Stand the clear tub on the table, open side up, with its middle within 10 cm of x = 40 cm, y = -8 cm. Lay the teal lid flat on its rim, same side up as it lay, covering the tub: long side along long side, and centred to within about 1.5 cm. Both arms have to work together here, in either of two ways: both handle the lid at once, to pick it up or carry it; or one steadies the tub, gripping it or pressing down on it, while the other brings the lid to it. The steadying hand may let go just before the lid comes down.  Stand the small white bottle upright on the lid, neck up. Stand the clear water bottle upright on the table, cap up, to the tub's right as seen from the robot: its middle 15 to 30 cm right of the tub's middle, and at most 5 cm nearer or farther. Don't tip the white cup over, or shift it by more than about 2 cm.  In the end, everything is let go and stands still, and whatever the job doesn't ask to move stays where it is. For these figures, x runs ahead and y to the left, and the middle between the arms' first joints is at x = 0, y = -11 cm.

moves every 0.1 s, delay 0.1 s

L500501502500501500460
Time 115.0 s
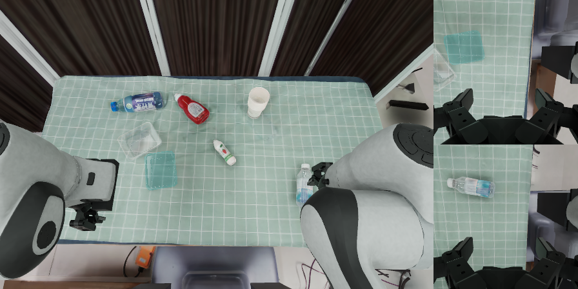C567 R564646274499600496499496400085e563558158 L437643275501600501501501400085e438559156

L501502504500501500460
L502510515498505501460
L504517526497510502467
L507529545494516503476
L509540560492521504486
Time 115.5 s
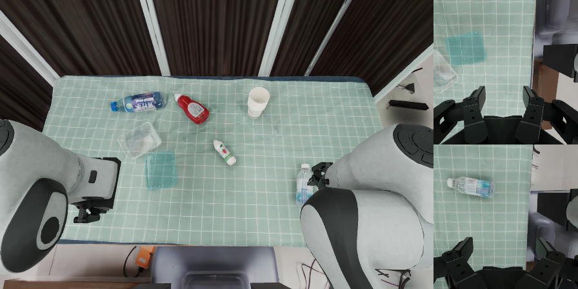C567 R564646274499600496499496400085e563558158 L438645278501600502496502400047e438557161

L511548574490525505500
L511554582488527506500
L512557586488528506500
L512558588488529506500
L512557589488529506500
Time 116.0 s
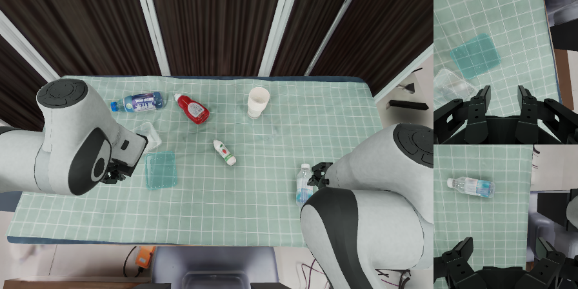C567 R564646274499600496499496400085e563558158 L441659301494600494467492406038e438551194

L512556589489529506500
L512555589489528506500
L512555587489528506500
L510552581489526505500
L509549576490525505500
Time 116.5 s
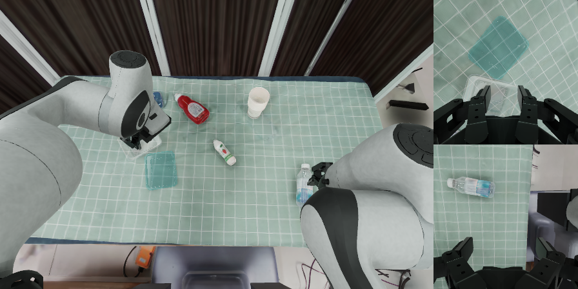C567 R564646274499600496499496400085e563558158 L445677330484598487437480425038e441561231

L507542565491521505500
L506535556492518504500
L505526542493513504500
L504519532495510503500
L502512521496506502500
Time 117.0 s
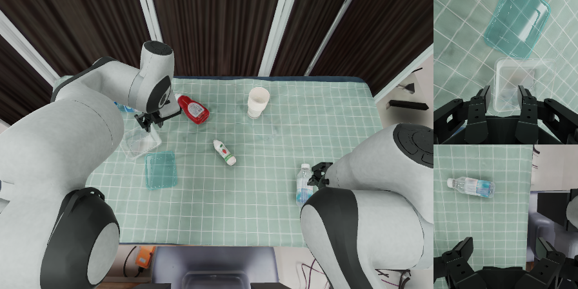C567 R564646274499600496499496400085e563558158 L448690349477596485423472443038e445577252

L501507512497504502500
L499504507497502502500
L499503504497502502500
L500504502498502501500
L500505502
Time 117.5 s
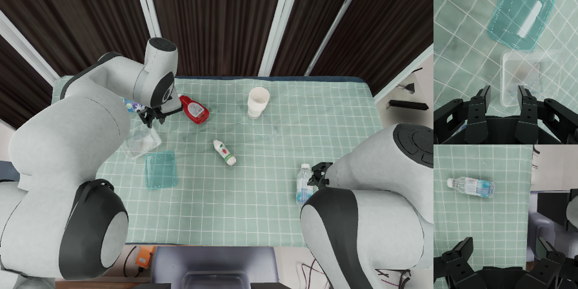C567 R564646274499600496499496400085e563558158 L448691353475596484421471446038e445581256

L500505501
L500504501
L500502501
hold
hold
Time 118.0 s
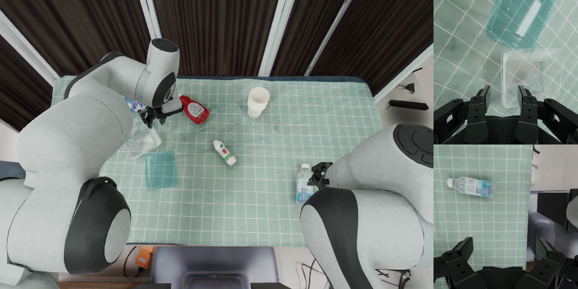C567 R564646274499600496499496400085e563558158 L448693353474595483421469448038e445582257

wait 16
L499502498
L499504498
L496513496
L494522495
L492532494
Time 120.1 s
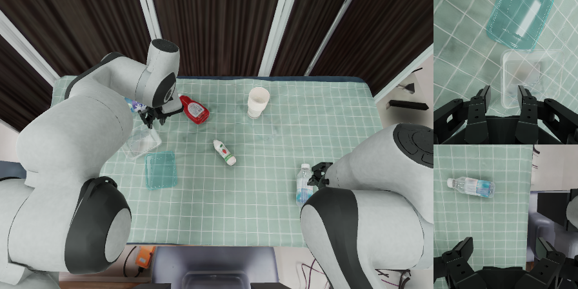C567 R564646274499600496499496400085e563558158 L448694353474595482421469448038e445583257

L490539496
L490539498
L491537499
L493529502
L495521504502498501500
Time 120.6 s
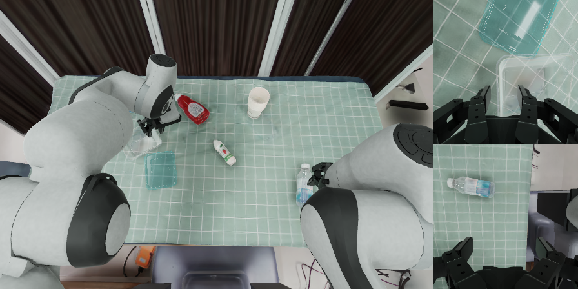C567 R564646274499600496499496400085e563558158 L445704349475595481420468449038e444585258

L497513505502498501500
L498509507503498501500
L498507508503498501500
L498507508503499501500
L498507507503499501500
L498507507503499501500
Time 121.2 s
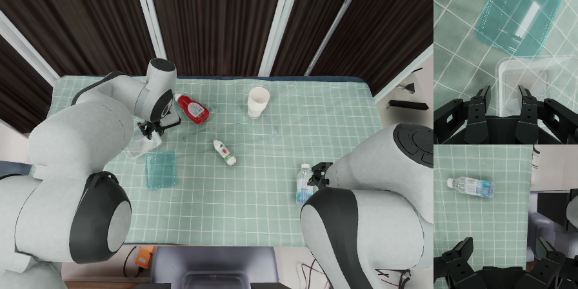C567 R564646274499600496499496400085e563558158 L445707348475595481420468449038e444586259

L499507506502499500462
L499506504501499500462
L500503503501499500466
L501501502501499500475
L501499502500500500485
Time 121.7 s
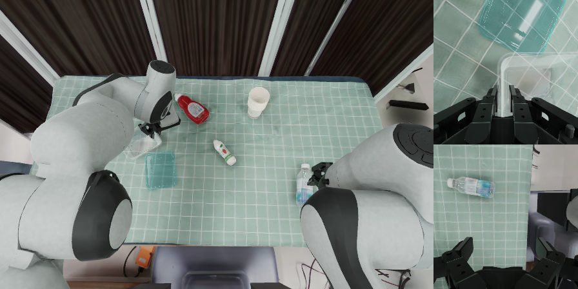C567 R564646274499600496499496400085e563558158 L444709350475595482421469447010e444587260

L501498501500500500494
L501498501
hold
L501496500
L500495500
L500485499
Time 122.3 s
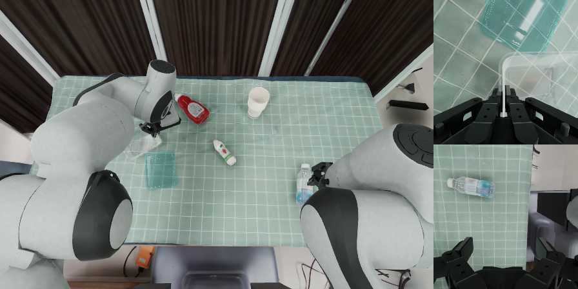C567 R564646274499600496499496400085e563558158 L444709350475595483421470447003e444587260

L500475499
L499466497
L499459495
L500464493
L500472491
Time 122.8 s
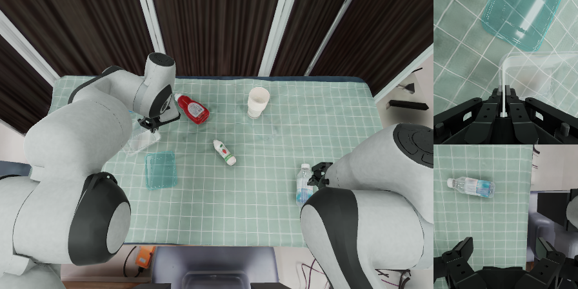C567 R564646274499600496499496400085e563558158 L444702352474595484421470446003e444585258

L501483490
L501491490497501499497
L501495489497501499497
L501496489497501499497
L501496490497501499497
L501496490497501499497
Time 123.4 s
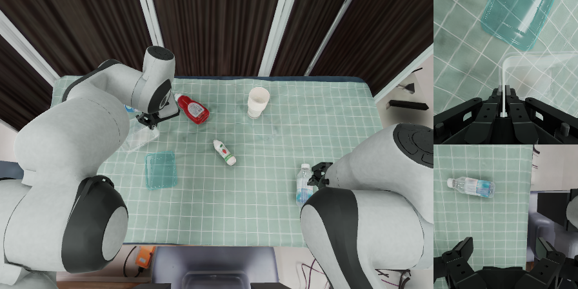C567 R564646274499600496499496400085e563558158 L444697352473595485422469446003e444582257

L501496491497501499497
L501496493
L501496494
L501497496
L501499497
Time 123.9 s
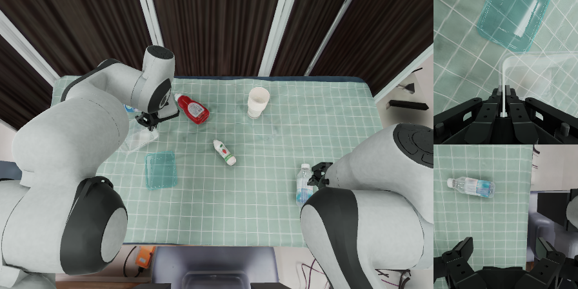C567 R564646274499600496499496400085e563558158 L444696351474595482421468447003e444582256

hold
hold
hold
hold
L500501502
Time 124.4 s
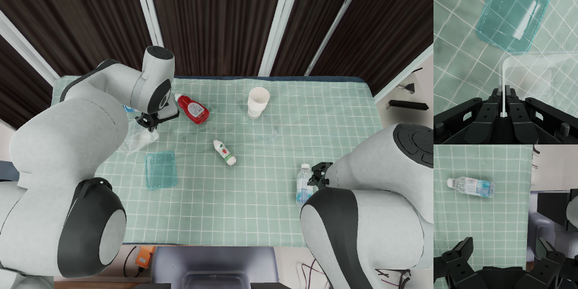C567 R564646274499600496499496400085e563558158 L445696350474595482421468447003e444581256

L500501502
L500501502
L500501502
L500501502
L500501502
L500501502
L500501502
L500501502
L500501502
L501501501501499500497
L503501500501498500497
L512502492501492500497
L520502485501487500497
L533503472500478500497
L542504460500472501497
L550502450499467502497
L553500444499464502497
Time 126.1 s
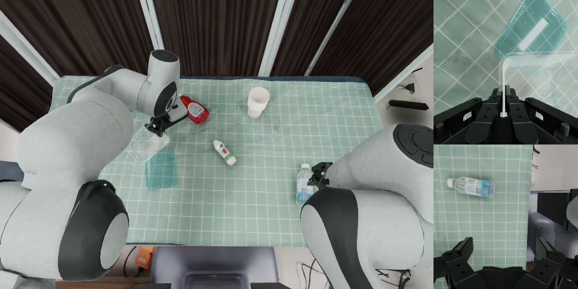C567 R564646274499600496499496400085e563558158 L455699344481596478434471430003e446580255

L554498442499462503497
L552498441499461503497
L551498442499461503497
L550500444500461502497
L548501446501462502497
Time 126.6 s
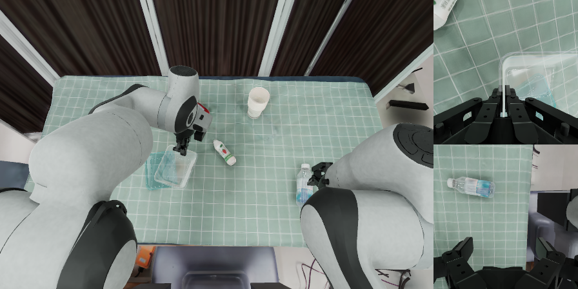C567 R564646274499600496499496400085e563558158 L477700326493595469474468409003e451575249

L546501447501464502497
L539500452501468502497
L533499457501472502497
L523501467501478502497
L516503474501483502497
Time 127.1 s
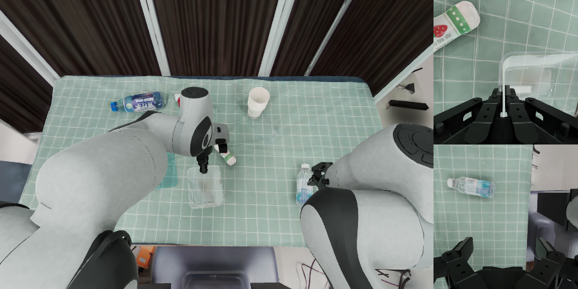C567 R564646274499600496499496400085e563558158 L496702311506595468513468406003e454570243

L508508482501488502497
L503513487501492502497
L500516491501495502497
L500518494500497501497
L501516496
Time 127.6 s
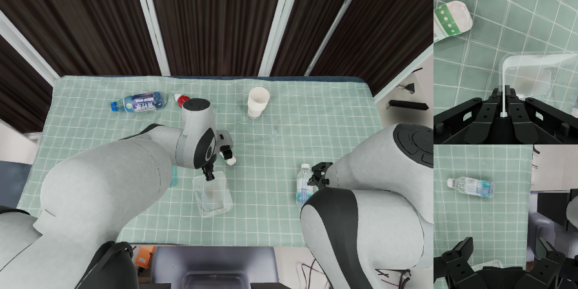C567 R564646274499600496499496400085e563558158 L499705306509595470524469408003e455569241

L501514497
L501510498
L501507499
L501505499
L501504499
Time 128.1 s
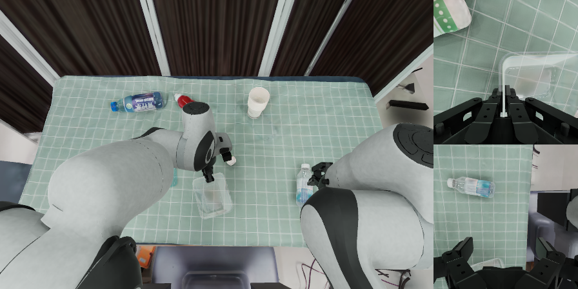C567 R564646274499600496499496400085e563558158 L498708305509595470525468409003e456570242

L501504499
L501504499
L500503499
hold
hold
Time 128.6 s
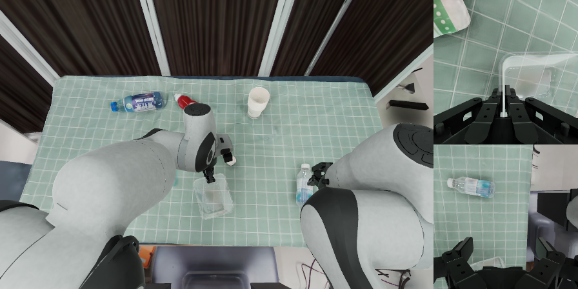C567 R564646274499600496499496400085e563558158 L499709305509595470526468409003e456570242

hold
hold
L499499500501500501526
L499499500501500501526
R498501501500500500466 L499499500500501501523
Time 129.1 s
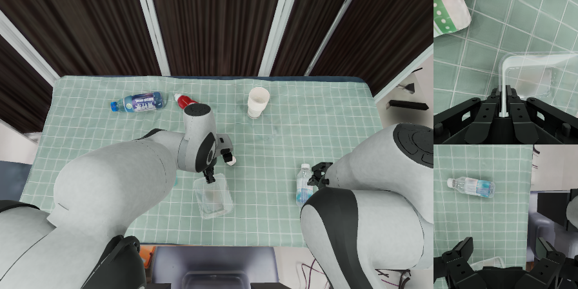C567 R564646274499600496499496400085e563558159 L499709305509595470526469409011e457570242

R496502502500500500466 L499498499500501500514
R486509507500499501469 L499496500500501500506
R475516512500499501478 L498493501
R457528521500498502487 L497482505
R444538526499498502500 L496470508
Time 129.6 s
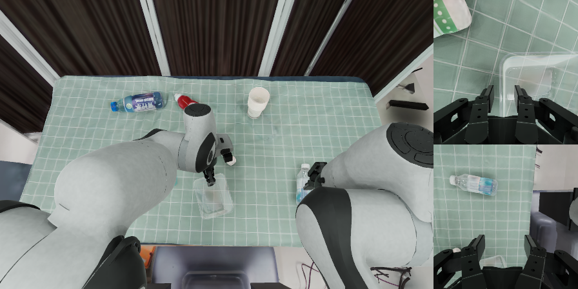C567 R561647276499600498501498400052e563557161 L499709305509595470526469409030e457570242

R434546531499497503500 L493460511500501500521
R429550533498497503500 L490454512500501500521
R428551535498498503500 L477463511501502500517
R427550538497498504500 L465475508503502500508
R427549540497498504500 L444490504505504500500
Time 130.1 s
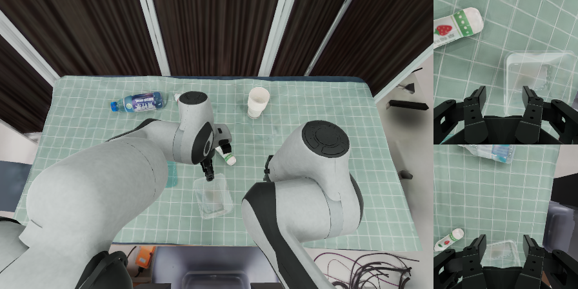C567 R538662287497600499506500400051e562552179 L497698310510596473527472408051e454566238

R426549542497498504500 L428501500507505499500
R425549542498498504500 L415507499510505498500
R424550542498498504500 L409509498512505498500
R424551542498498504500 L409507497513505498500
R425551542498498504500 L411506496513505498500
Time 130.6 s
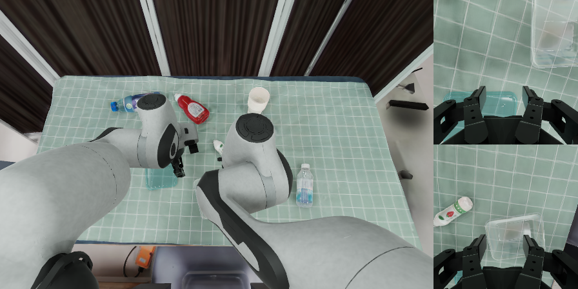C567 R512678300493600499511500401051e555553207 L470700313510598484525482405051e447563235

R427551543498498503500 L420504496512506498500
R428551543498497502500 L427504497512505497500
R432549541499498502500 L441502497510505497500
R436546539499498502500 L452502498509504497500
R447539533 L468500498506504498500
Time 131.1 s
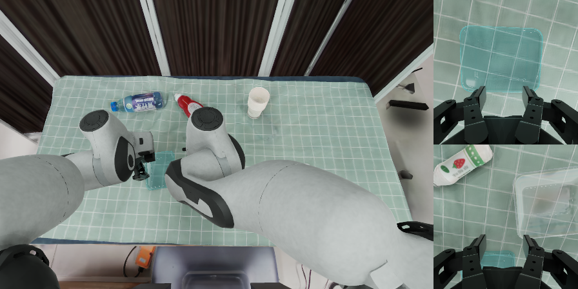C567 R487694312489599498516500401051e546562232 L439704314511599498521495402051e438561232

R457533529500499501500 L479499499505503498500
R470524523 L490497499503503498500
R479517518 L496497499502502498500
R488511513 L500496499
R494507509 L501496499
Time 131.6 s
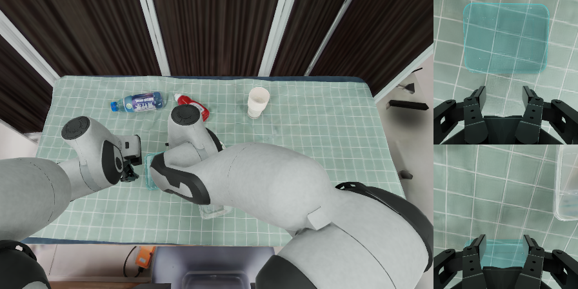C567 R473703319486599497518499402051e540573244 L432705314512599501519499402051e436561232

R498505506 L501496499
R500504504 L501496499
R500504503 L500497499
R500504503 L500497499
R499504502 L500498499
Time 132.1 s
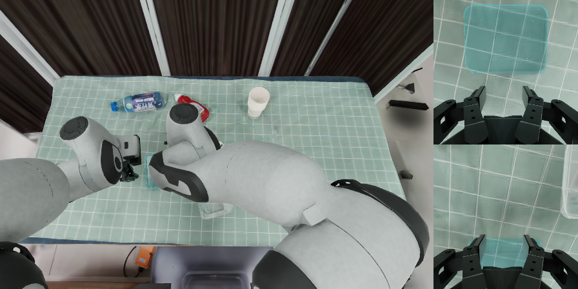C567 R472703321486599498518500402051e539574246 L432704314513599502518500402051e436561232

R499503501
R500502501
hold
hold
hold
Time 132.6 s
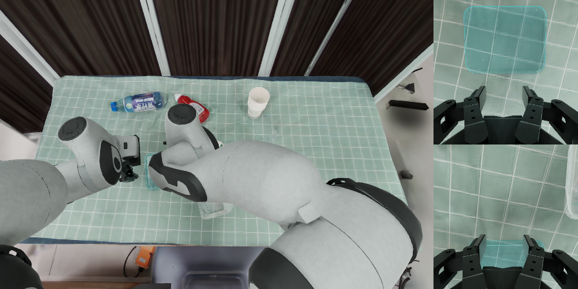C567 R472705321487599498517500401051e538575246 L432704313513599502518500402051e435560231

hold
hold
R501499498
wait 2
R500500499 L500502500
R500502499 L500504500
R499508499 L501510500
R498514498 L501516500
R497521498 L501522500
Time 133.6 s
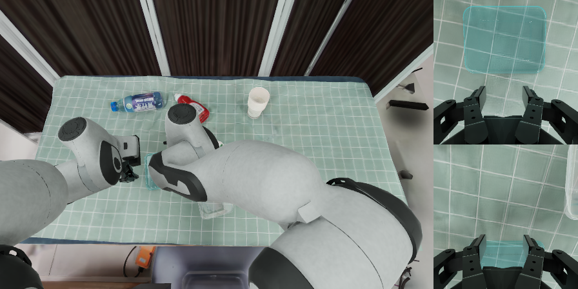C567 R472705321488599497517500401051e538575247 L432704313513599502518500402051e435560231

R496525499 L501527501
R495525501 L500527502
R494523503 L500526503
R495517505 L500520504
R495513505502500501500 L499515505
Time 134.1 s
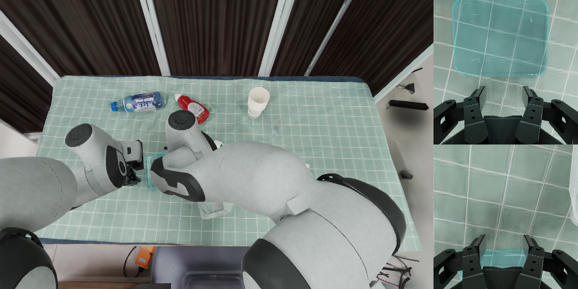C567 R472712319488599496518498402051e536578249 L433711312513599502518499402051e435563235

R496508506 L499510506
R496505506 L499507507
R496503505 L499505507
R497503505 L499505507
R497503504 L499505507
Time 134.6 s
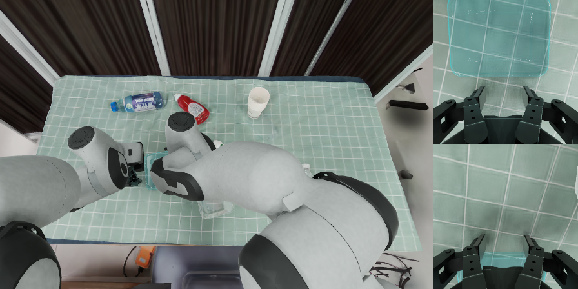C567 R471714319488599496518498402051e536579250 L433713312513599502518499402051e435564237

R497503504 L500504505
R497503503 L501503504
R497503502 L502501502
R494502501 L505500501
R492502500 L507499501
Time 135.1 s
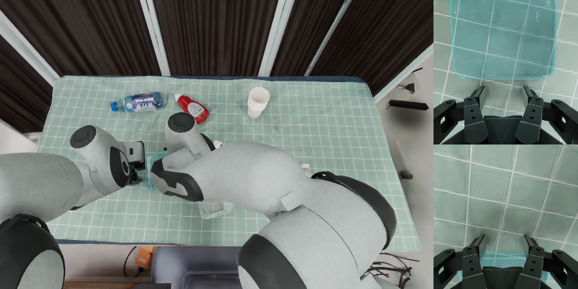C567 R471714320488599497518499402051e535580250 L433715313513599502518500402051e435565239

R491502499 L507499501
R492502498 L506499500
R495502498 L504499500
R497501499 L503499499
R498502499 L503499499
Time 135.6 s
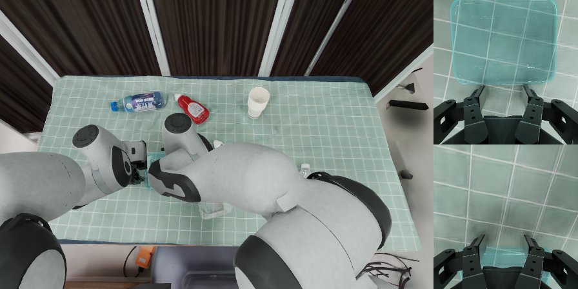C567 R469714320488599498518500402051e534580250 L434715314513599502517500401051e435565239

R497502499 L504499499
R495504499 L507501500
R494505498 L510503500
R493506498 L511503500
R493506498 L512503500
R493506498 L512503500
R493506498 L512503500
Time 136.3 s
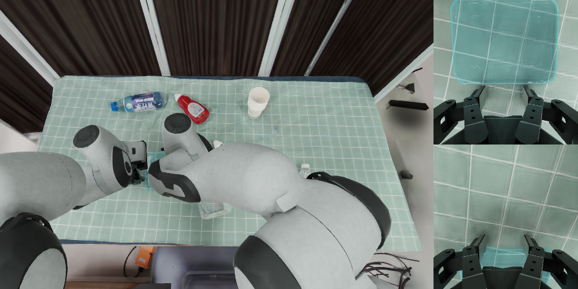C567 R469714320488599498518500402051e534580250 L435715314513599503517500402051e435565239

R493506498 L512503500
R493506498 L512502500
R493505498 L512501500
R493504498 L512500500
R493497498 L512493500
R493491498 L512487500
R493479498 L512475500
R493467497 L512463499
R492456495 L512453497
R493449492 L512447495
R493453490 L512453493
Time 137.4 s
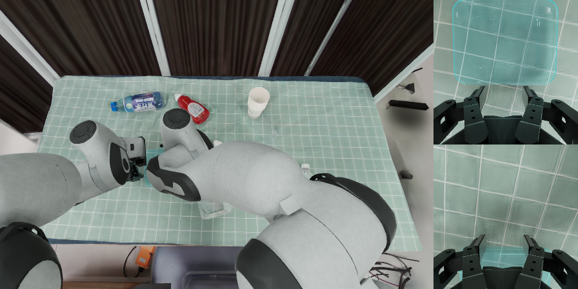C567 R469709322488599499518501402051e535579249 L434709316513599504518502402051e436563236

R493461488 L512461490
R493473486497500502500 L512474488
R493483485497500502500 L512484487
R492489484497500502500 L512490486497500501500
R492491484496500502500 L511493486497500501500
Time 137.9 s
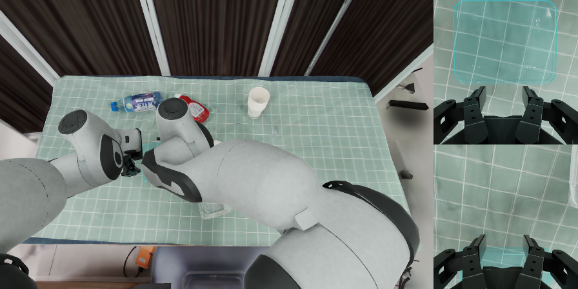C567 R469700324489599500518502402051e536574245 L435699317514599505518502402051e436559229

R492491484497500502500 L511493486497500501500
R492491484497500503500 L511493487
R492491485497500503500 L511492487
R492491485497500503500 L511492487
R492491485497500503500 L511492487
R492491485497500503500 L511492487
R492490485497500503500 L512492487
R493490484497500503500 L512491487
R498486482497499503500 L517487484
R503483479497499503500 L522484481
R514478474497498503500 L533480475497499501500
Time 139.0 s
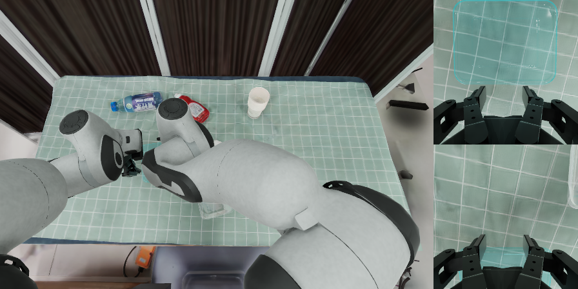C567 R469700323490599500518502402051e537574244 L435699317513599505518502402051e436559229

R523475469497498503500 L542477470497498500500
R535474463497497503500 L555477462498498500500
R543475457497496503500 L563478457498497500500
R551478452498496503500 L570482451498497501500
R554481450499496504500 L574485449498497501500
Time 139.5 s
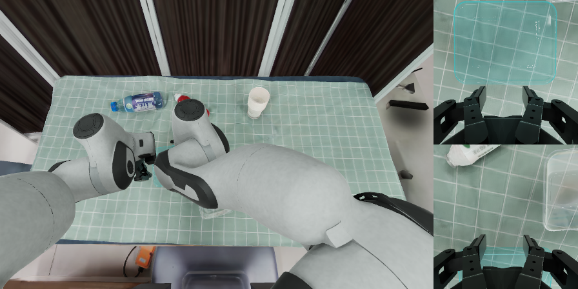C567 R482696318491600498520499402051e543567239 L448695311514599504520501402051e439556222

R554483449500496504500 L574488448499497501500
R553485450501496504500 L572490449500496501500
R547488453501496504500 L567494453500496501500
R542490456501496504500 L562497456501497501500
R532494462501496504500 L552501462501497501500
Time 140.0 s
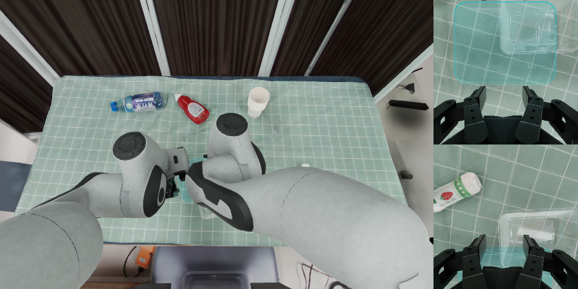C567 R506695306491599495524497403051e551559227 L472693297513599502524499403051e444553213

R525497467502497504500 L545504468
R514499473502497504500 L534505475
R507500478502498503500 L527505480
R500498483501498503500 L520503486
R496497487501499503500 L516502490
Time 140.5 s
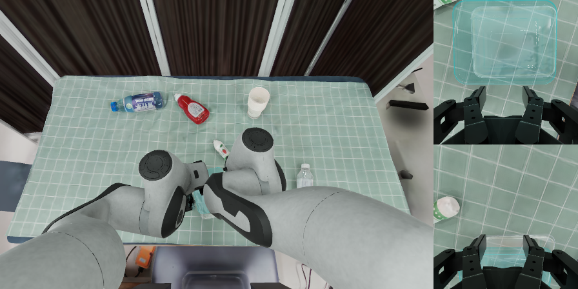C567 R517697298490599495526498403051e554556221 L484696289513599503526500403051e446553211

R494495489501499503500 L513500492
R493494490501499503500 L512499494
R493493490501499503500 L512499493
R493493490501499503500 L512499493
R493493490 L512499493
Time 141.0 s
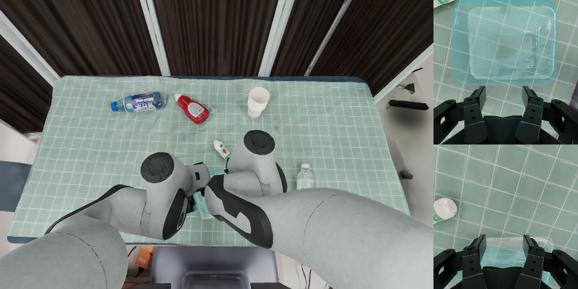C567 R518698298489599496526499403051e554556221 L484696289512599503526500403051e447553211

R493493490 L512499493
R493493490 L512499493
R493493490 L512499493
R493493489502498501500 L512500492501499499500
R493492487503498500500 L512501490502498498500
R492492482506497497500 L511505485506498494500
R490491477508497493500 L510508480509498491500
R488492474509498492500 L508510478509499492500
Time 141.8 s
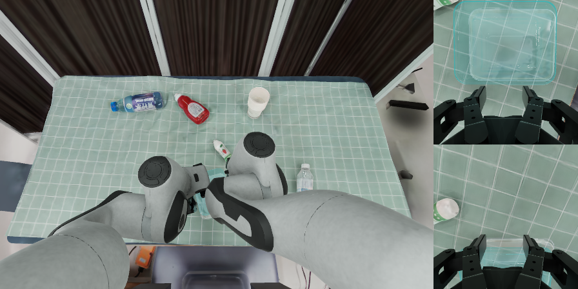C567 R518698298491600499528501404051e554555220 L485697288516598506529501404051e447553211

R487494473508498493500 L507510479508500494500
R489497478506499496500 L509509485505501496500
R492500483504500498500 L511508491503502498500
R494501487 L513506496502502499500
R495502490 L513504498
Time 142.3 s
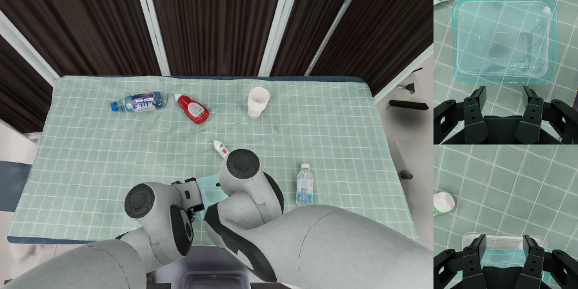C567 R516698293499600506531506405051e553554217 L483702282522596514532507405051e450554212

R496501493 L515502501
R497500494 L516500503
R499500497 L518498505
R502500500 L520497507
R502501500 L520496508
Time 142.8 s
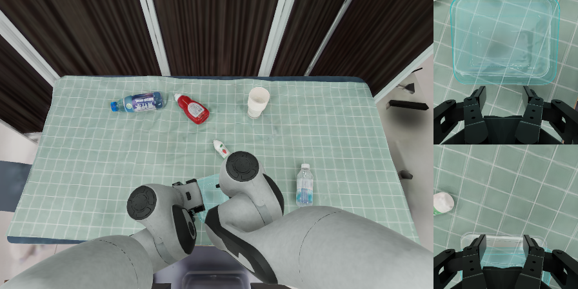C567 R517698293499600507530506405051e553555217 L484704283522596515532507405051e451555214

R502501500 L520496508
R499506499497500503500 L518498506497502501500
R498510498495500505500 L516500504495501502500
R496514498492499506500 L514502502492501503500
R495517497491499507500 L513502501491500504500
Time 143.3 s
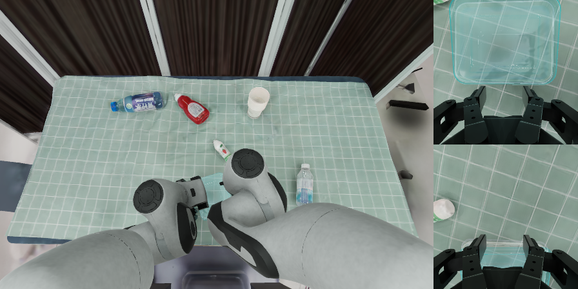C567 R519699295498600505528506404051e554555219 L486704285520597513529506405051e451555216

R494514496492499506500 L512501500492500503500
R492510495493499504500 L511501499494499502500
R491506493495498503500 L510501497496499501500
R490503492496498502500 L510501497497500501500
R491501491496499502500 L510500496
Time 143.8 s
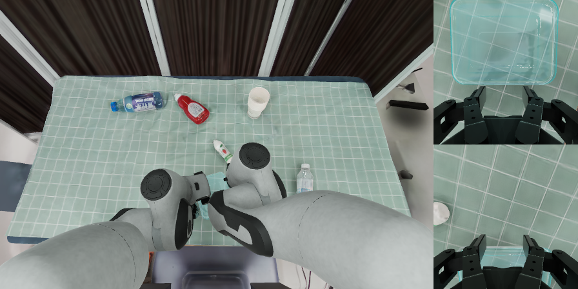C567 R520703296494600500528502404051e554557224 L486705286517598507529502404051e451555217

R491500491496499502500 L510500496
R491500491496499502500 L510500496
R491500491497499502500 L510500496
R491500491497499502500 L510500496
R491500491497499502500 L510500496
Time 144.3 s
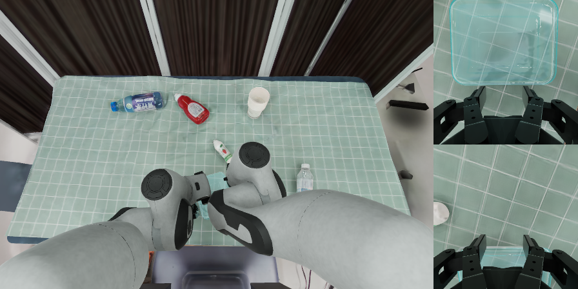C567 R519703296494600500528502404051e554557224 L486705286517598507529502404051e451555217

R491499491497499502500 L510499497
R491498491497499502500 L510498497
R491497492497499502500 L510497498
R490496493497499502500 L509496499
R490496495497499502500 L509496500
R490497495497499502500 L509496501
R491498495496499503500 L510497500
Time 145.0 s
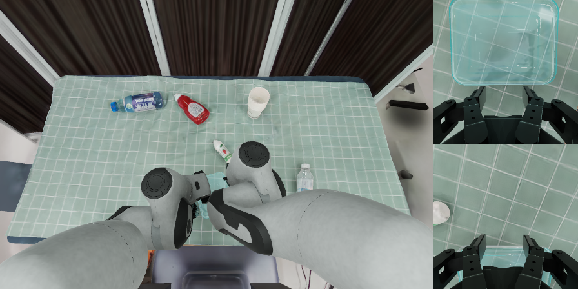C567 R519703296494600500529502404051e554557224 L486705286517598507529502404051e450555217

R491500494496499503500 L510498499497500500500
R492503493495499504500 L511500498496500501500
R492506493494499504500 L511501498495500502500
R492506493494499504500 L511501498495500502500
R492506493494499504500 L511502498495500502500
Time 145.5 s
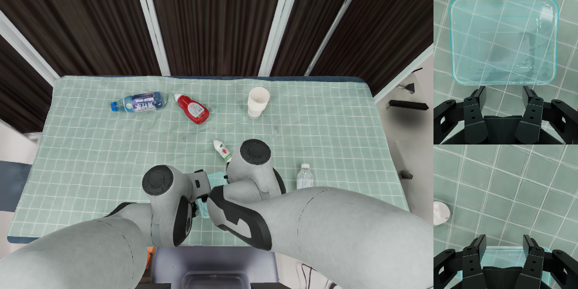C567 R519704297493600498528500404051e554557225 L486705286516599505529500404051e450556218

R491504492495499503500 L510502498496499501500
R491502492496499503500 L510501498
R491501492496499503500 L510500498
R491501492497499503500 L510499498
R491501492497499502500 L510499498
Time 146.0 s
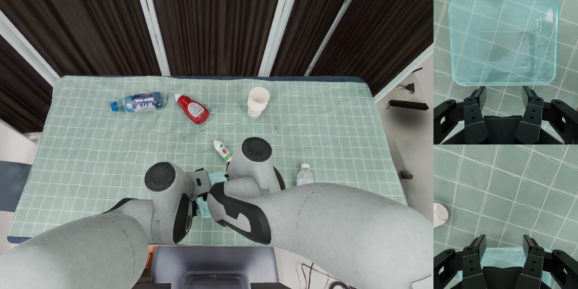C567 R519705297492600496528499404051e554558226 L486705287515599503529498404051e451556219

R491501492497499502500 L510499498
R491501492497499502500 L510499498
R491501492497499502500 L510499497
R492501492497499502500 L509499497
R493501493497499502500 L507499497
R498500495497499502500 L502499497
R503500498497499502500 L496499496
R509498501497499502500 L490497495
R514497503497499502500 L485495494
R516488502497499502500 L483485493
R516480500497499502500 L482475491
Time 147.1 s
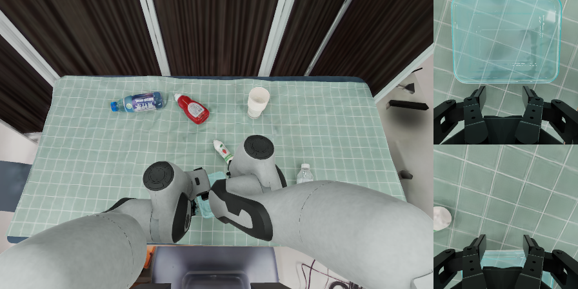C567 R521704299491600496528499404051e555558226 L485705287515599503530498405051e450556218

R515470498497499502534 L484465491498502500509
R515461496497499501534 L485458491499503500509
R518463495497503500531 L491464497499508498506
R520468493497508499522 L496472503498512496500
R527478492495517498514 L505483517496520492500
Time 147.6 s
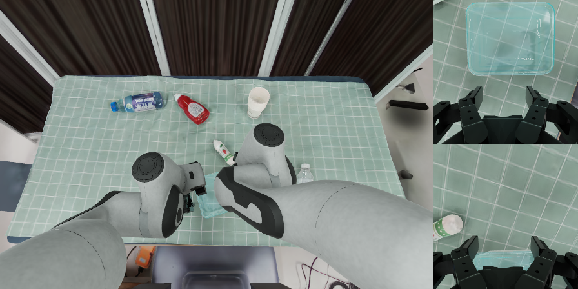C567 R525696302492600495526498404076e556556222 L483696289517599502527497404060e447554213

R532487492493524496505 L514491531495525489500
R538493492492530494500 L522497544494530486500
R542495494491534493500 L526502553494533485500
R544495495491536492500 L528506558493534484500
R544495496491536491500 L529508560493535484500
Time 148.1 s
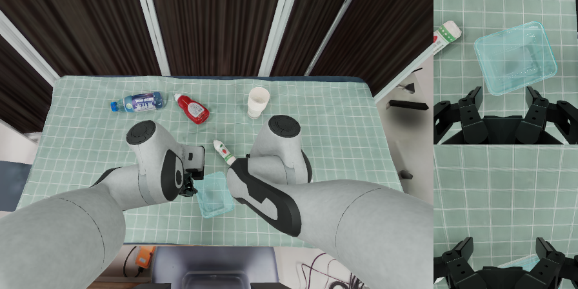C567 R537693302495599491493491401084e558555220 L489691301530595491493493401060e447556220

R543496497491537491500 L530509561493535483500
R542497498491537491500 L532508561493536483500
R541498498491537492500 L532507561493535483500
R541499498491537492500 L531506560493535484500
R541500498490537492500 L526506556494533486500
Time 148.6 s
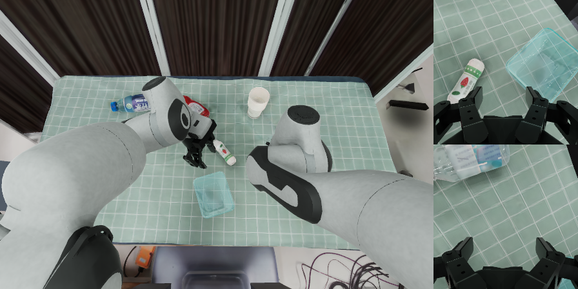C567 R552692303500599484447487416084e561555221 L500692321541586470450494413060e450571244

R540500498490537492500 L521505552495530488500
R540499499490537492500 L515505543496525491500
R540499499490537492500 L510504535496520494500
R539499499490537492500 L505502525497515497500
R539499500490537492500 L501500517498511499500
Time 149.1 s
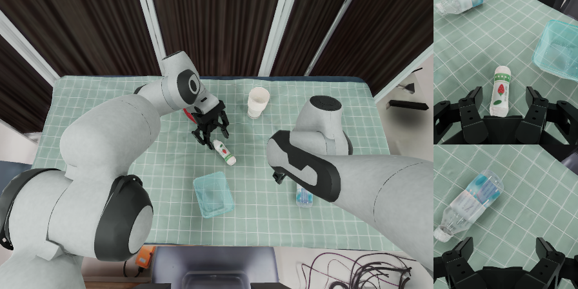C567 R568692305500597475413488452084e564557226 L509694336543577453426501433060e451592262

R538499500491536492500 L498498510498507501500
R537499500491535493500 L495496505498505502500
R532498499491532494500 L494495502499504503500
R528498498492529495500 L493495500499503503500
R520498498493524497500 L493495498499503503500
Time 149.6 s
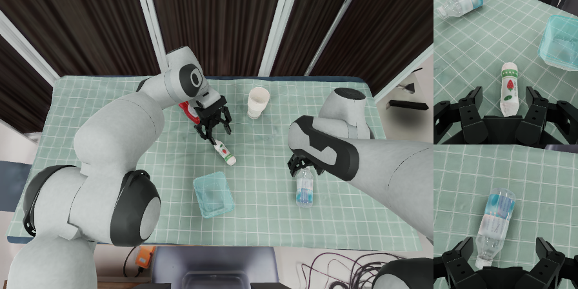C567 R583692306498595468400496495084e567560232 L510695340542576451422502437060e452600266

R514498498494519498500 L495496498499502503500
R507498497495514500500 L497498499
R502498496496510501500
R498497495497506503500
R495497495497504503500
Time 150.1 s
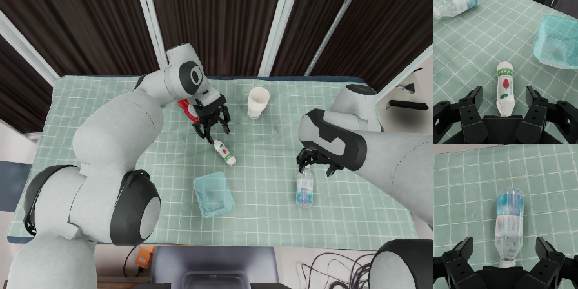C567 R589693307497594465401502514084e569562235 L508694340539577449420500439060e452600266

R494496494498503504500
R494496494498502504500
R494496494498502504500
R495496495498501504500
R497497497499500503500
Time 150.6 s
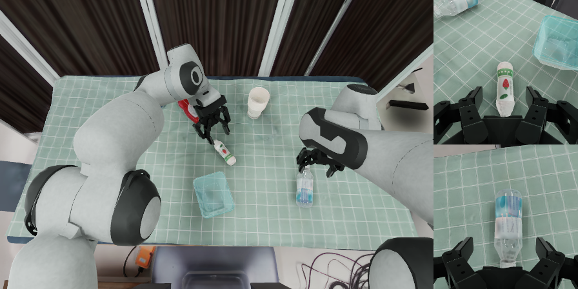C567 R589692306495593463401502517084e569562235 L508694340539577449421500439060e452601266

R498498498
R498499499
hold
hold
hold
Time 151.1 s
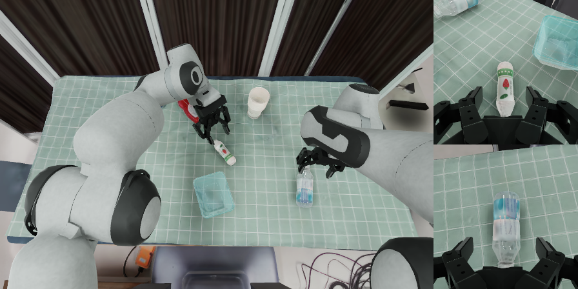C567 R588692306493593463401500517084e570562235 L508694340539577449421500439060e452601266

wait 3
R500501499 L501502499
R500503498 L501504498
R500514496 L503514495
R499524494 L505524492
R499537492500501500500 L508535488
R498546492 L509542486500499500500
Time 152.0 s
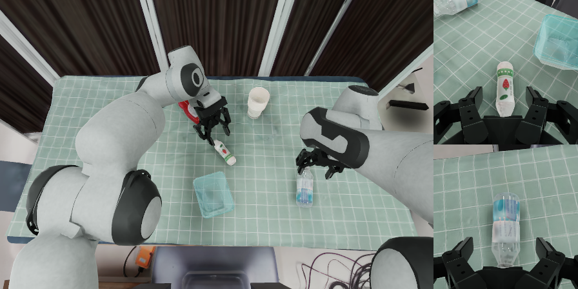C567 R588694305493592462401499517084e570563236 L509697339539576449421499439060e452601267

R499549492 L509542485
R499548493 L508539486
R499539496 L506531489
R499532498 L505524492
R500522500 L503515495502500498500
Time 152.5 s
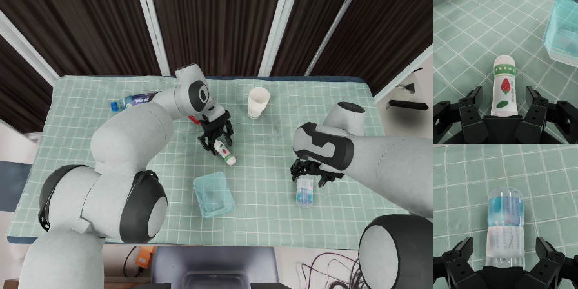C567 R587708301493592461402499517084e570566241 L512710335538576448422497438060e454605268

R500515501 L502509497502500498500
R501510501 L501505498502500498500
R501508502 L501503498502500498500
R501507501 L501503498
R501507501 L501503498
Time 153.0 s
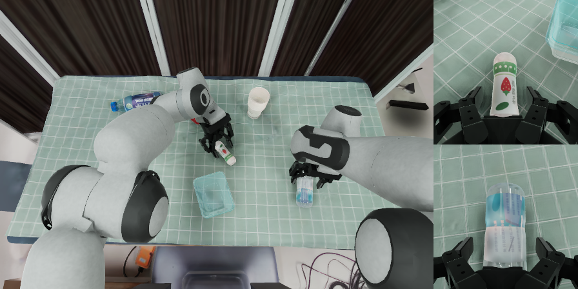C567 R587711301493592461402499517084e571568243 L513713334539576448422498438060e454606268

R500507500502501499460 L500502497501500498460
R500506500501501499460 L500500497501499499460
R500504499500501500460 L500498498501499499460
R500502500500500500460 L498499496500500500460
R500500501500500500460 L498500496499500500463
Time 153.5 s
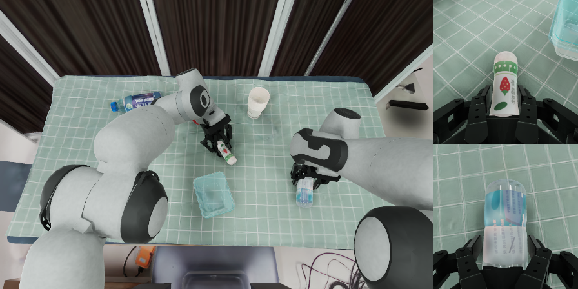C567 R587713301493593463402499518058e571568244 L513713334540577450422500438035e454605268

R500499501500500500460 L499500497499500500467
R501499501500500499460 L499500498499500500468
R501499501500500499460 L499500499500500500468
R501496501500500499460 L499497499
R501493501500500499460 L499495499
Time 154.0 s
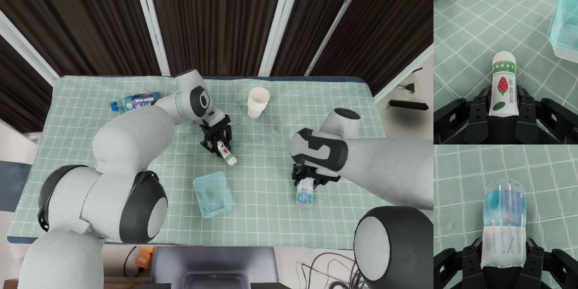C567 R587713301493593463402499518046e571568244 L513713333540577450422500438032e454604267

R501480501 L499482501
R501467501 L499469502
R501454501 L500456503
R501444499 L499447503
R501449498 L499454501
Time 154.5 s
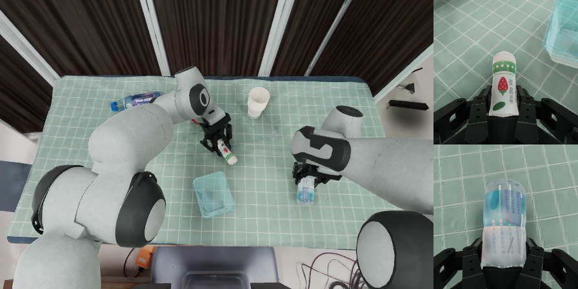C567 R587708302492593464402499518046e571567242 L513708333540577450421501438032e454601266

R502458497 L498465500
R502471495 L498479499
R502482494 L499488499497499501490
R502487493 L499493499497499501490
R502489493 L499493501497498501490
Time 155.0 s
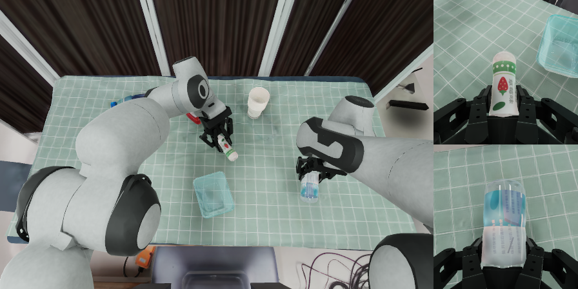C567 R586699303492593465402498518046e570563236 L513699333540577451421502439032e453595263

R503489493 L500493502
R503489493 L500492503
R503489495 L500492503
R502490497 L501493504
R500493499 L501495504
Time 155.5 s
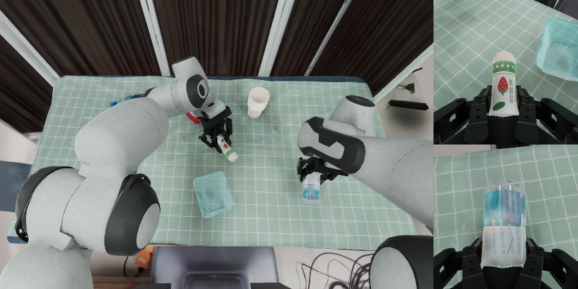C567 R587698301492593463402499518046e570562235 L512698333540577450422499438032e453595263

R499497500 L502498503
L502500501
R500503499 L501502500
R501503499 L500503500
R501503499 L500503500
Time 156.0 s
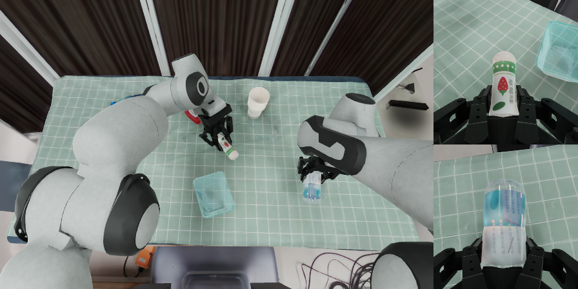C567 R587696301493593463402500518046e569561234 L513697333540576450422500437032e453595264

R501502500 L500503501
R500502501 L500503500
R500502502 L500503501
R500501502 L500503501
R500501502 L500502501
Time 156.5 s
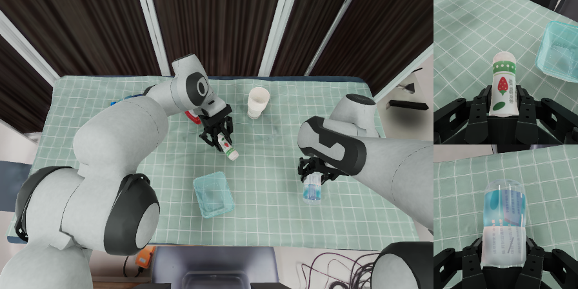C567 R587696301493592463402500518046e569561234 L513697333540576449422499437032e453595264

R500501502
R500501502
R500501502
R500501502
R500501502
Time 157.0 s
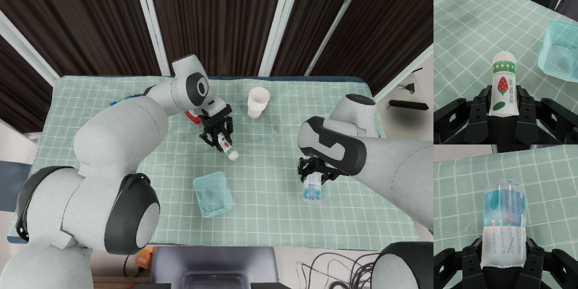C567 R587696301493593463402500518046e569561234 L513697333540576449422499437032e453596264

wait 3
R499501501501499501490 L499498499501501501490
L499496498502500501490
R496500499506496504490 L498486493505499505490
R493500498510493506490 L497476488509498510490
R488498495517489509490 L494463478515496517490
R483493490522486513490 L492453467519494523490
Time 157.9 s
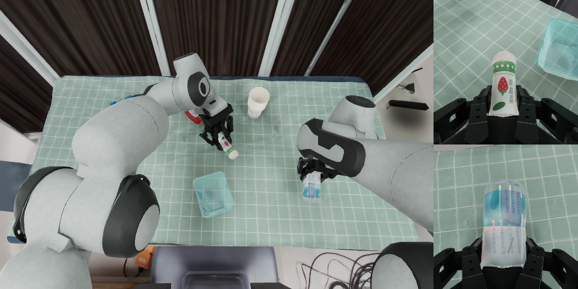C567 R587698303494595468401498513046e569561233 L513696334537580453423499437032e454592261

R481488487527484515490 L488452456523493527490
R480485484530483516490 L483454449525492529490
R481484483531482515490 L478464445526492530490
R481484482532482514490 L475473444526491529490
R482485483532481514490 L474480445527491528490
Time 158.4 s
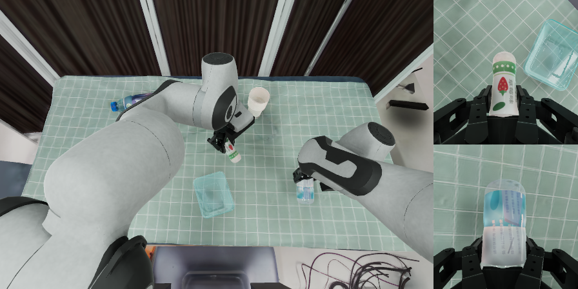C567 R580698302479598497403479488046e568556223 L513681325508598479428491431032e459571241

R483485484532481513490 L475484447527491527490
R484486486532481513490 L476484449527491526490
R484486489533481513490 L477483451526491525490
R484485490534481513490 L478483453526492525490
R483484491534480514490 L477484454525492525490
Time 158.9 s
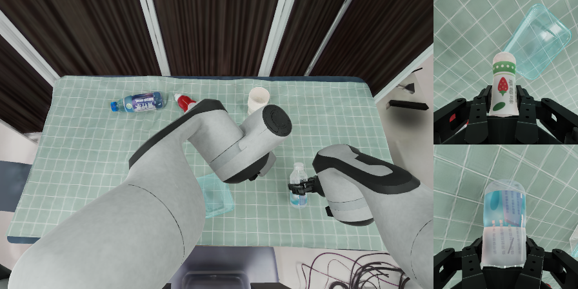C567 R572696298459588525414472457046e568553214 L509676310470595512439491421032e460560223

R483483493535481515490 L477491456523492524490
R484482494535481516490 L479498458522493523490
R485483496534483516490 L480509464519494520490
R486485497533484515490 L482518469516494517490
R488489498530486514490 L484527477511495513490
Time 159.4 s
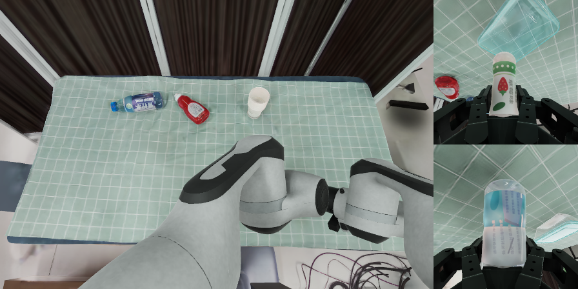C567 R565692294435565541435481427046e571554214 L505674297442574534447498415032e464559216

R489492499527487513490 L485532484508496510490
R492495502523490511490 L487532490504497507490
R495497505519493509490 L488529493502498504490
R499503508514496506490 L490524494501499503490
R501507509510498505490 L492520496
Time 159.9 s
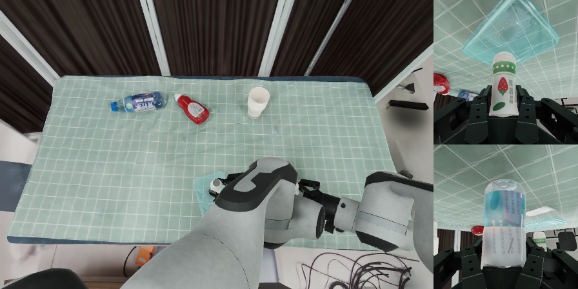C567 R560691291421544543450495413046e576557222 L503685293434565538451500413032e471563219

R502511509507500504490 L495515497
R503515509506502504490 L496511497
R504514509505503503490 L497507497
R504512509504503503490 L497504497
R504506509504503503490 L497503497
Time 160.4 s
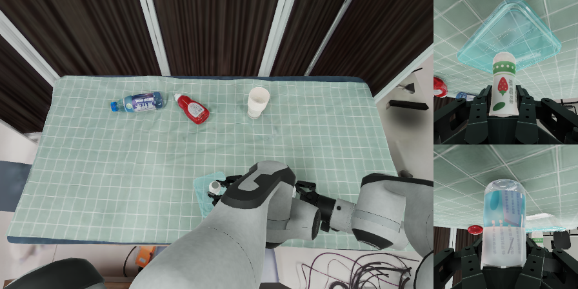C567 R559697291419541542453498412046e579560229 L502689293433564538451500413032e473564221

R504503509503503502490 L497503497
R504502508503503502490 L496503497
R504502508503503502490 L496502497
R504502508503503501490 L496502497
R504501508503503501490 L496502497
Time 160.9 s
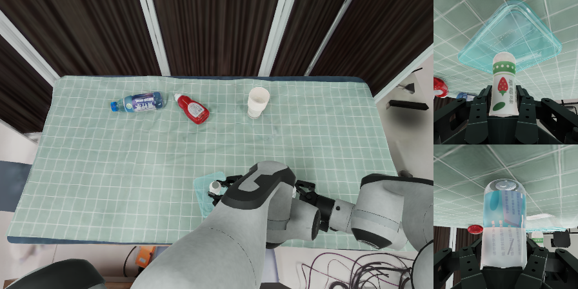C567 R559697292419539543453498412046e580562231 L503689293433564538451500413032e473564221

R504502506502502501490 L496502497
R504503504 L496501497
R503503503 L496501497
R502502502 L496501497
R501502501 L497501498
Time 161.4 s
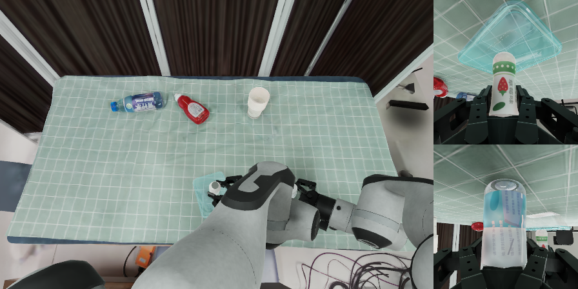C567 R560697293419537545451500413046e581562232 L502689292433564538451500413032e473564221

L498501498
L499501498
hold
hold
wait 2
R501501499500500499539 L501501499500500499540
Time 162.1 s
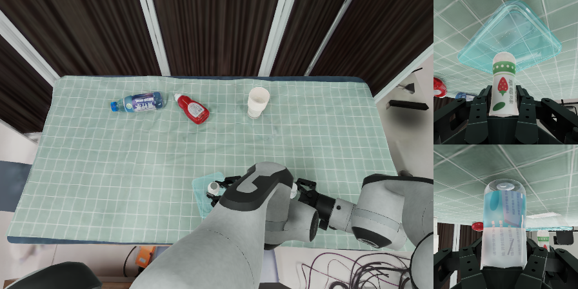C567 R560697294419537545451500413046e581563233 L501689292433564538451500413032e473564220

R501501499500500499539 L501501499500500499540
R501501499500500499539 L501501499500500500540
R500500499500500500532 L501498501500499500531
R499499498500500500524 L503495504500499500522
R498499498500500500515 L504495504500499500513
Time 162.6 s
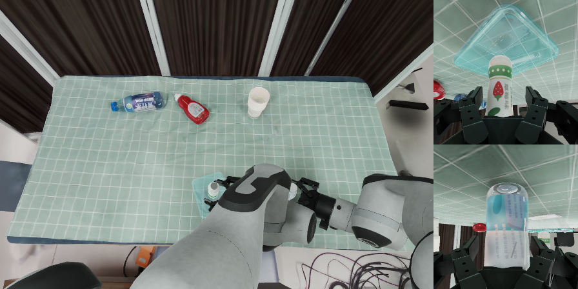C567 R561698294419538546451500413075e581563233 L501691291433564538451500413064e473564220

R499498497500500500506 L505494503
R500497496 L505493502
R507492492 L509487497
R514488488 L513482493
R524481482 L520473487
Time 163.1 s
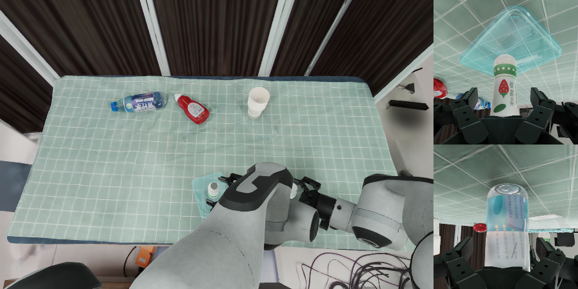C567 R562698294420538546450500413085e581563232 L503689292434565538451501413073e473564220

R531474477 L526466484
R532469476 L527464482
R528467477 L526465483
R519471481499499503500 L519473486
R510475484498499503500 L513480489498501503500
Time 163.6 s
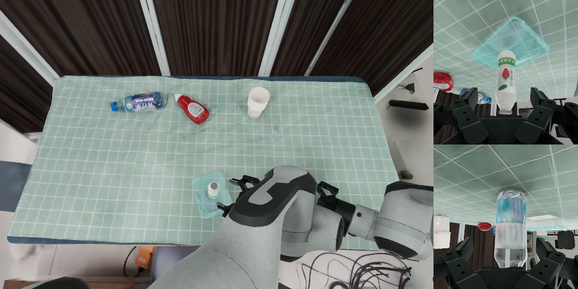C567 R574693289421539547450503413085e584561227 L512679287434565538451502413073e472562217

R501481487498498503500 L506488493498500503500
R496485489498498503500 L502493495498500503500
R494488490498498503500 L500496496498500503500
R494489490498499504500 L500496496498500503500
R494489491498499503500 L500496496498500503500
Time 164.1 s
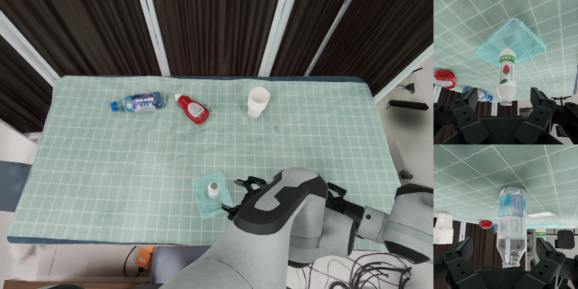C567 R577691287421539547450503413085e584559224 L514676286435565539451503413073e472562215

R494489491498499503500 L500496496498500503500
R496490492498499502500 L501497497
R497492495 L501498498
R499495498
R499498500
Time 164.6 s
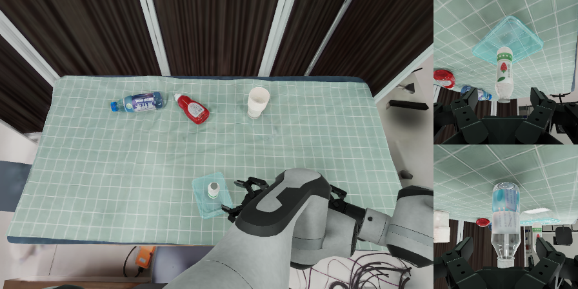C567 R576688285419538546451500413085e583558222 L514675285433564538451500413073e472562215

hold
R499502500 L500502501
R499503500 L500502501
R500503501 L500502501
R500502501 L500502501
R501502501
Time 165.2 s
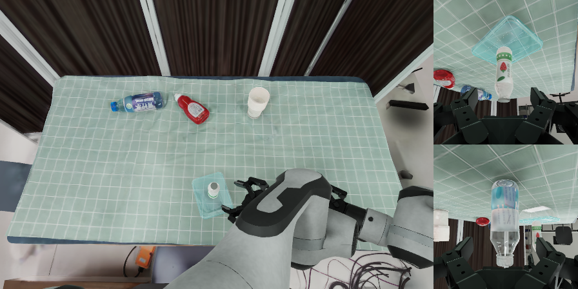C567 R575687285419537546451500413085e583558221 L514675285433564538451500413073e472562215

R501502501
R501502501
R501502501
R501502501
R501502501
R501502501
R501502501
R501502501
R501502501
R502502501
R502502501
hold
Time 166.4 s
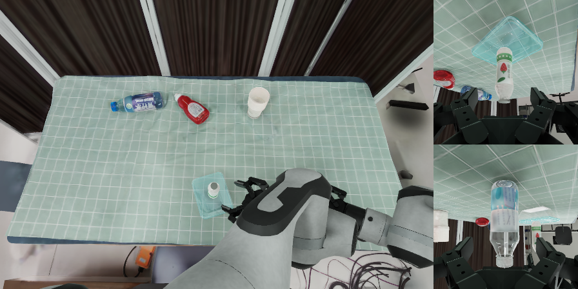C567 R575688285419538545451500413085e583558221 L514675285433564538451500413073e472562215

hold
hold
hold
hold
hold
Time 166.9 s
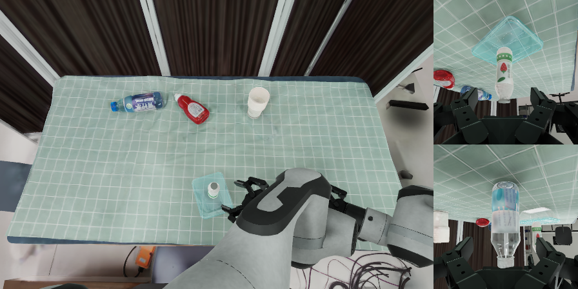C567 R576688285419538545451500413085e583558222 L514675285433564537451500413073e472562215

hold
hold
hold
hold
hold
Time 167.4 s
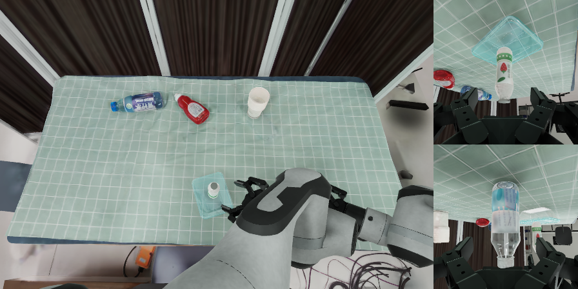C567 R576688285419538545451500413085e583558222 L514675285433564537451500413073e472562215

hold
hold
hold
hold
hold
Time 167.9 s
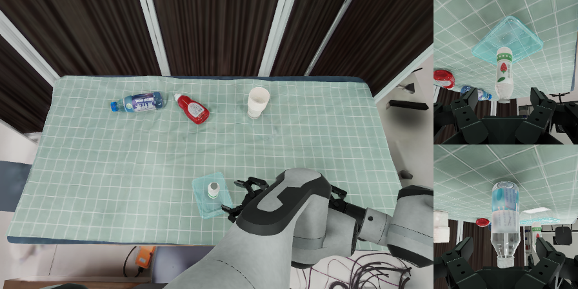C567 R576688285419538545451500413085e583558222 L514675285433564537451500413073e472562215

done
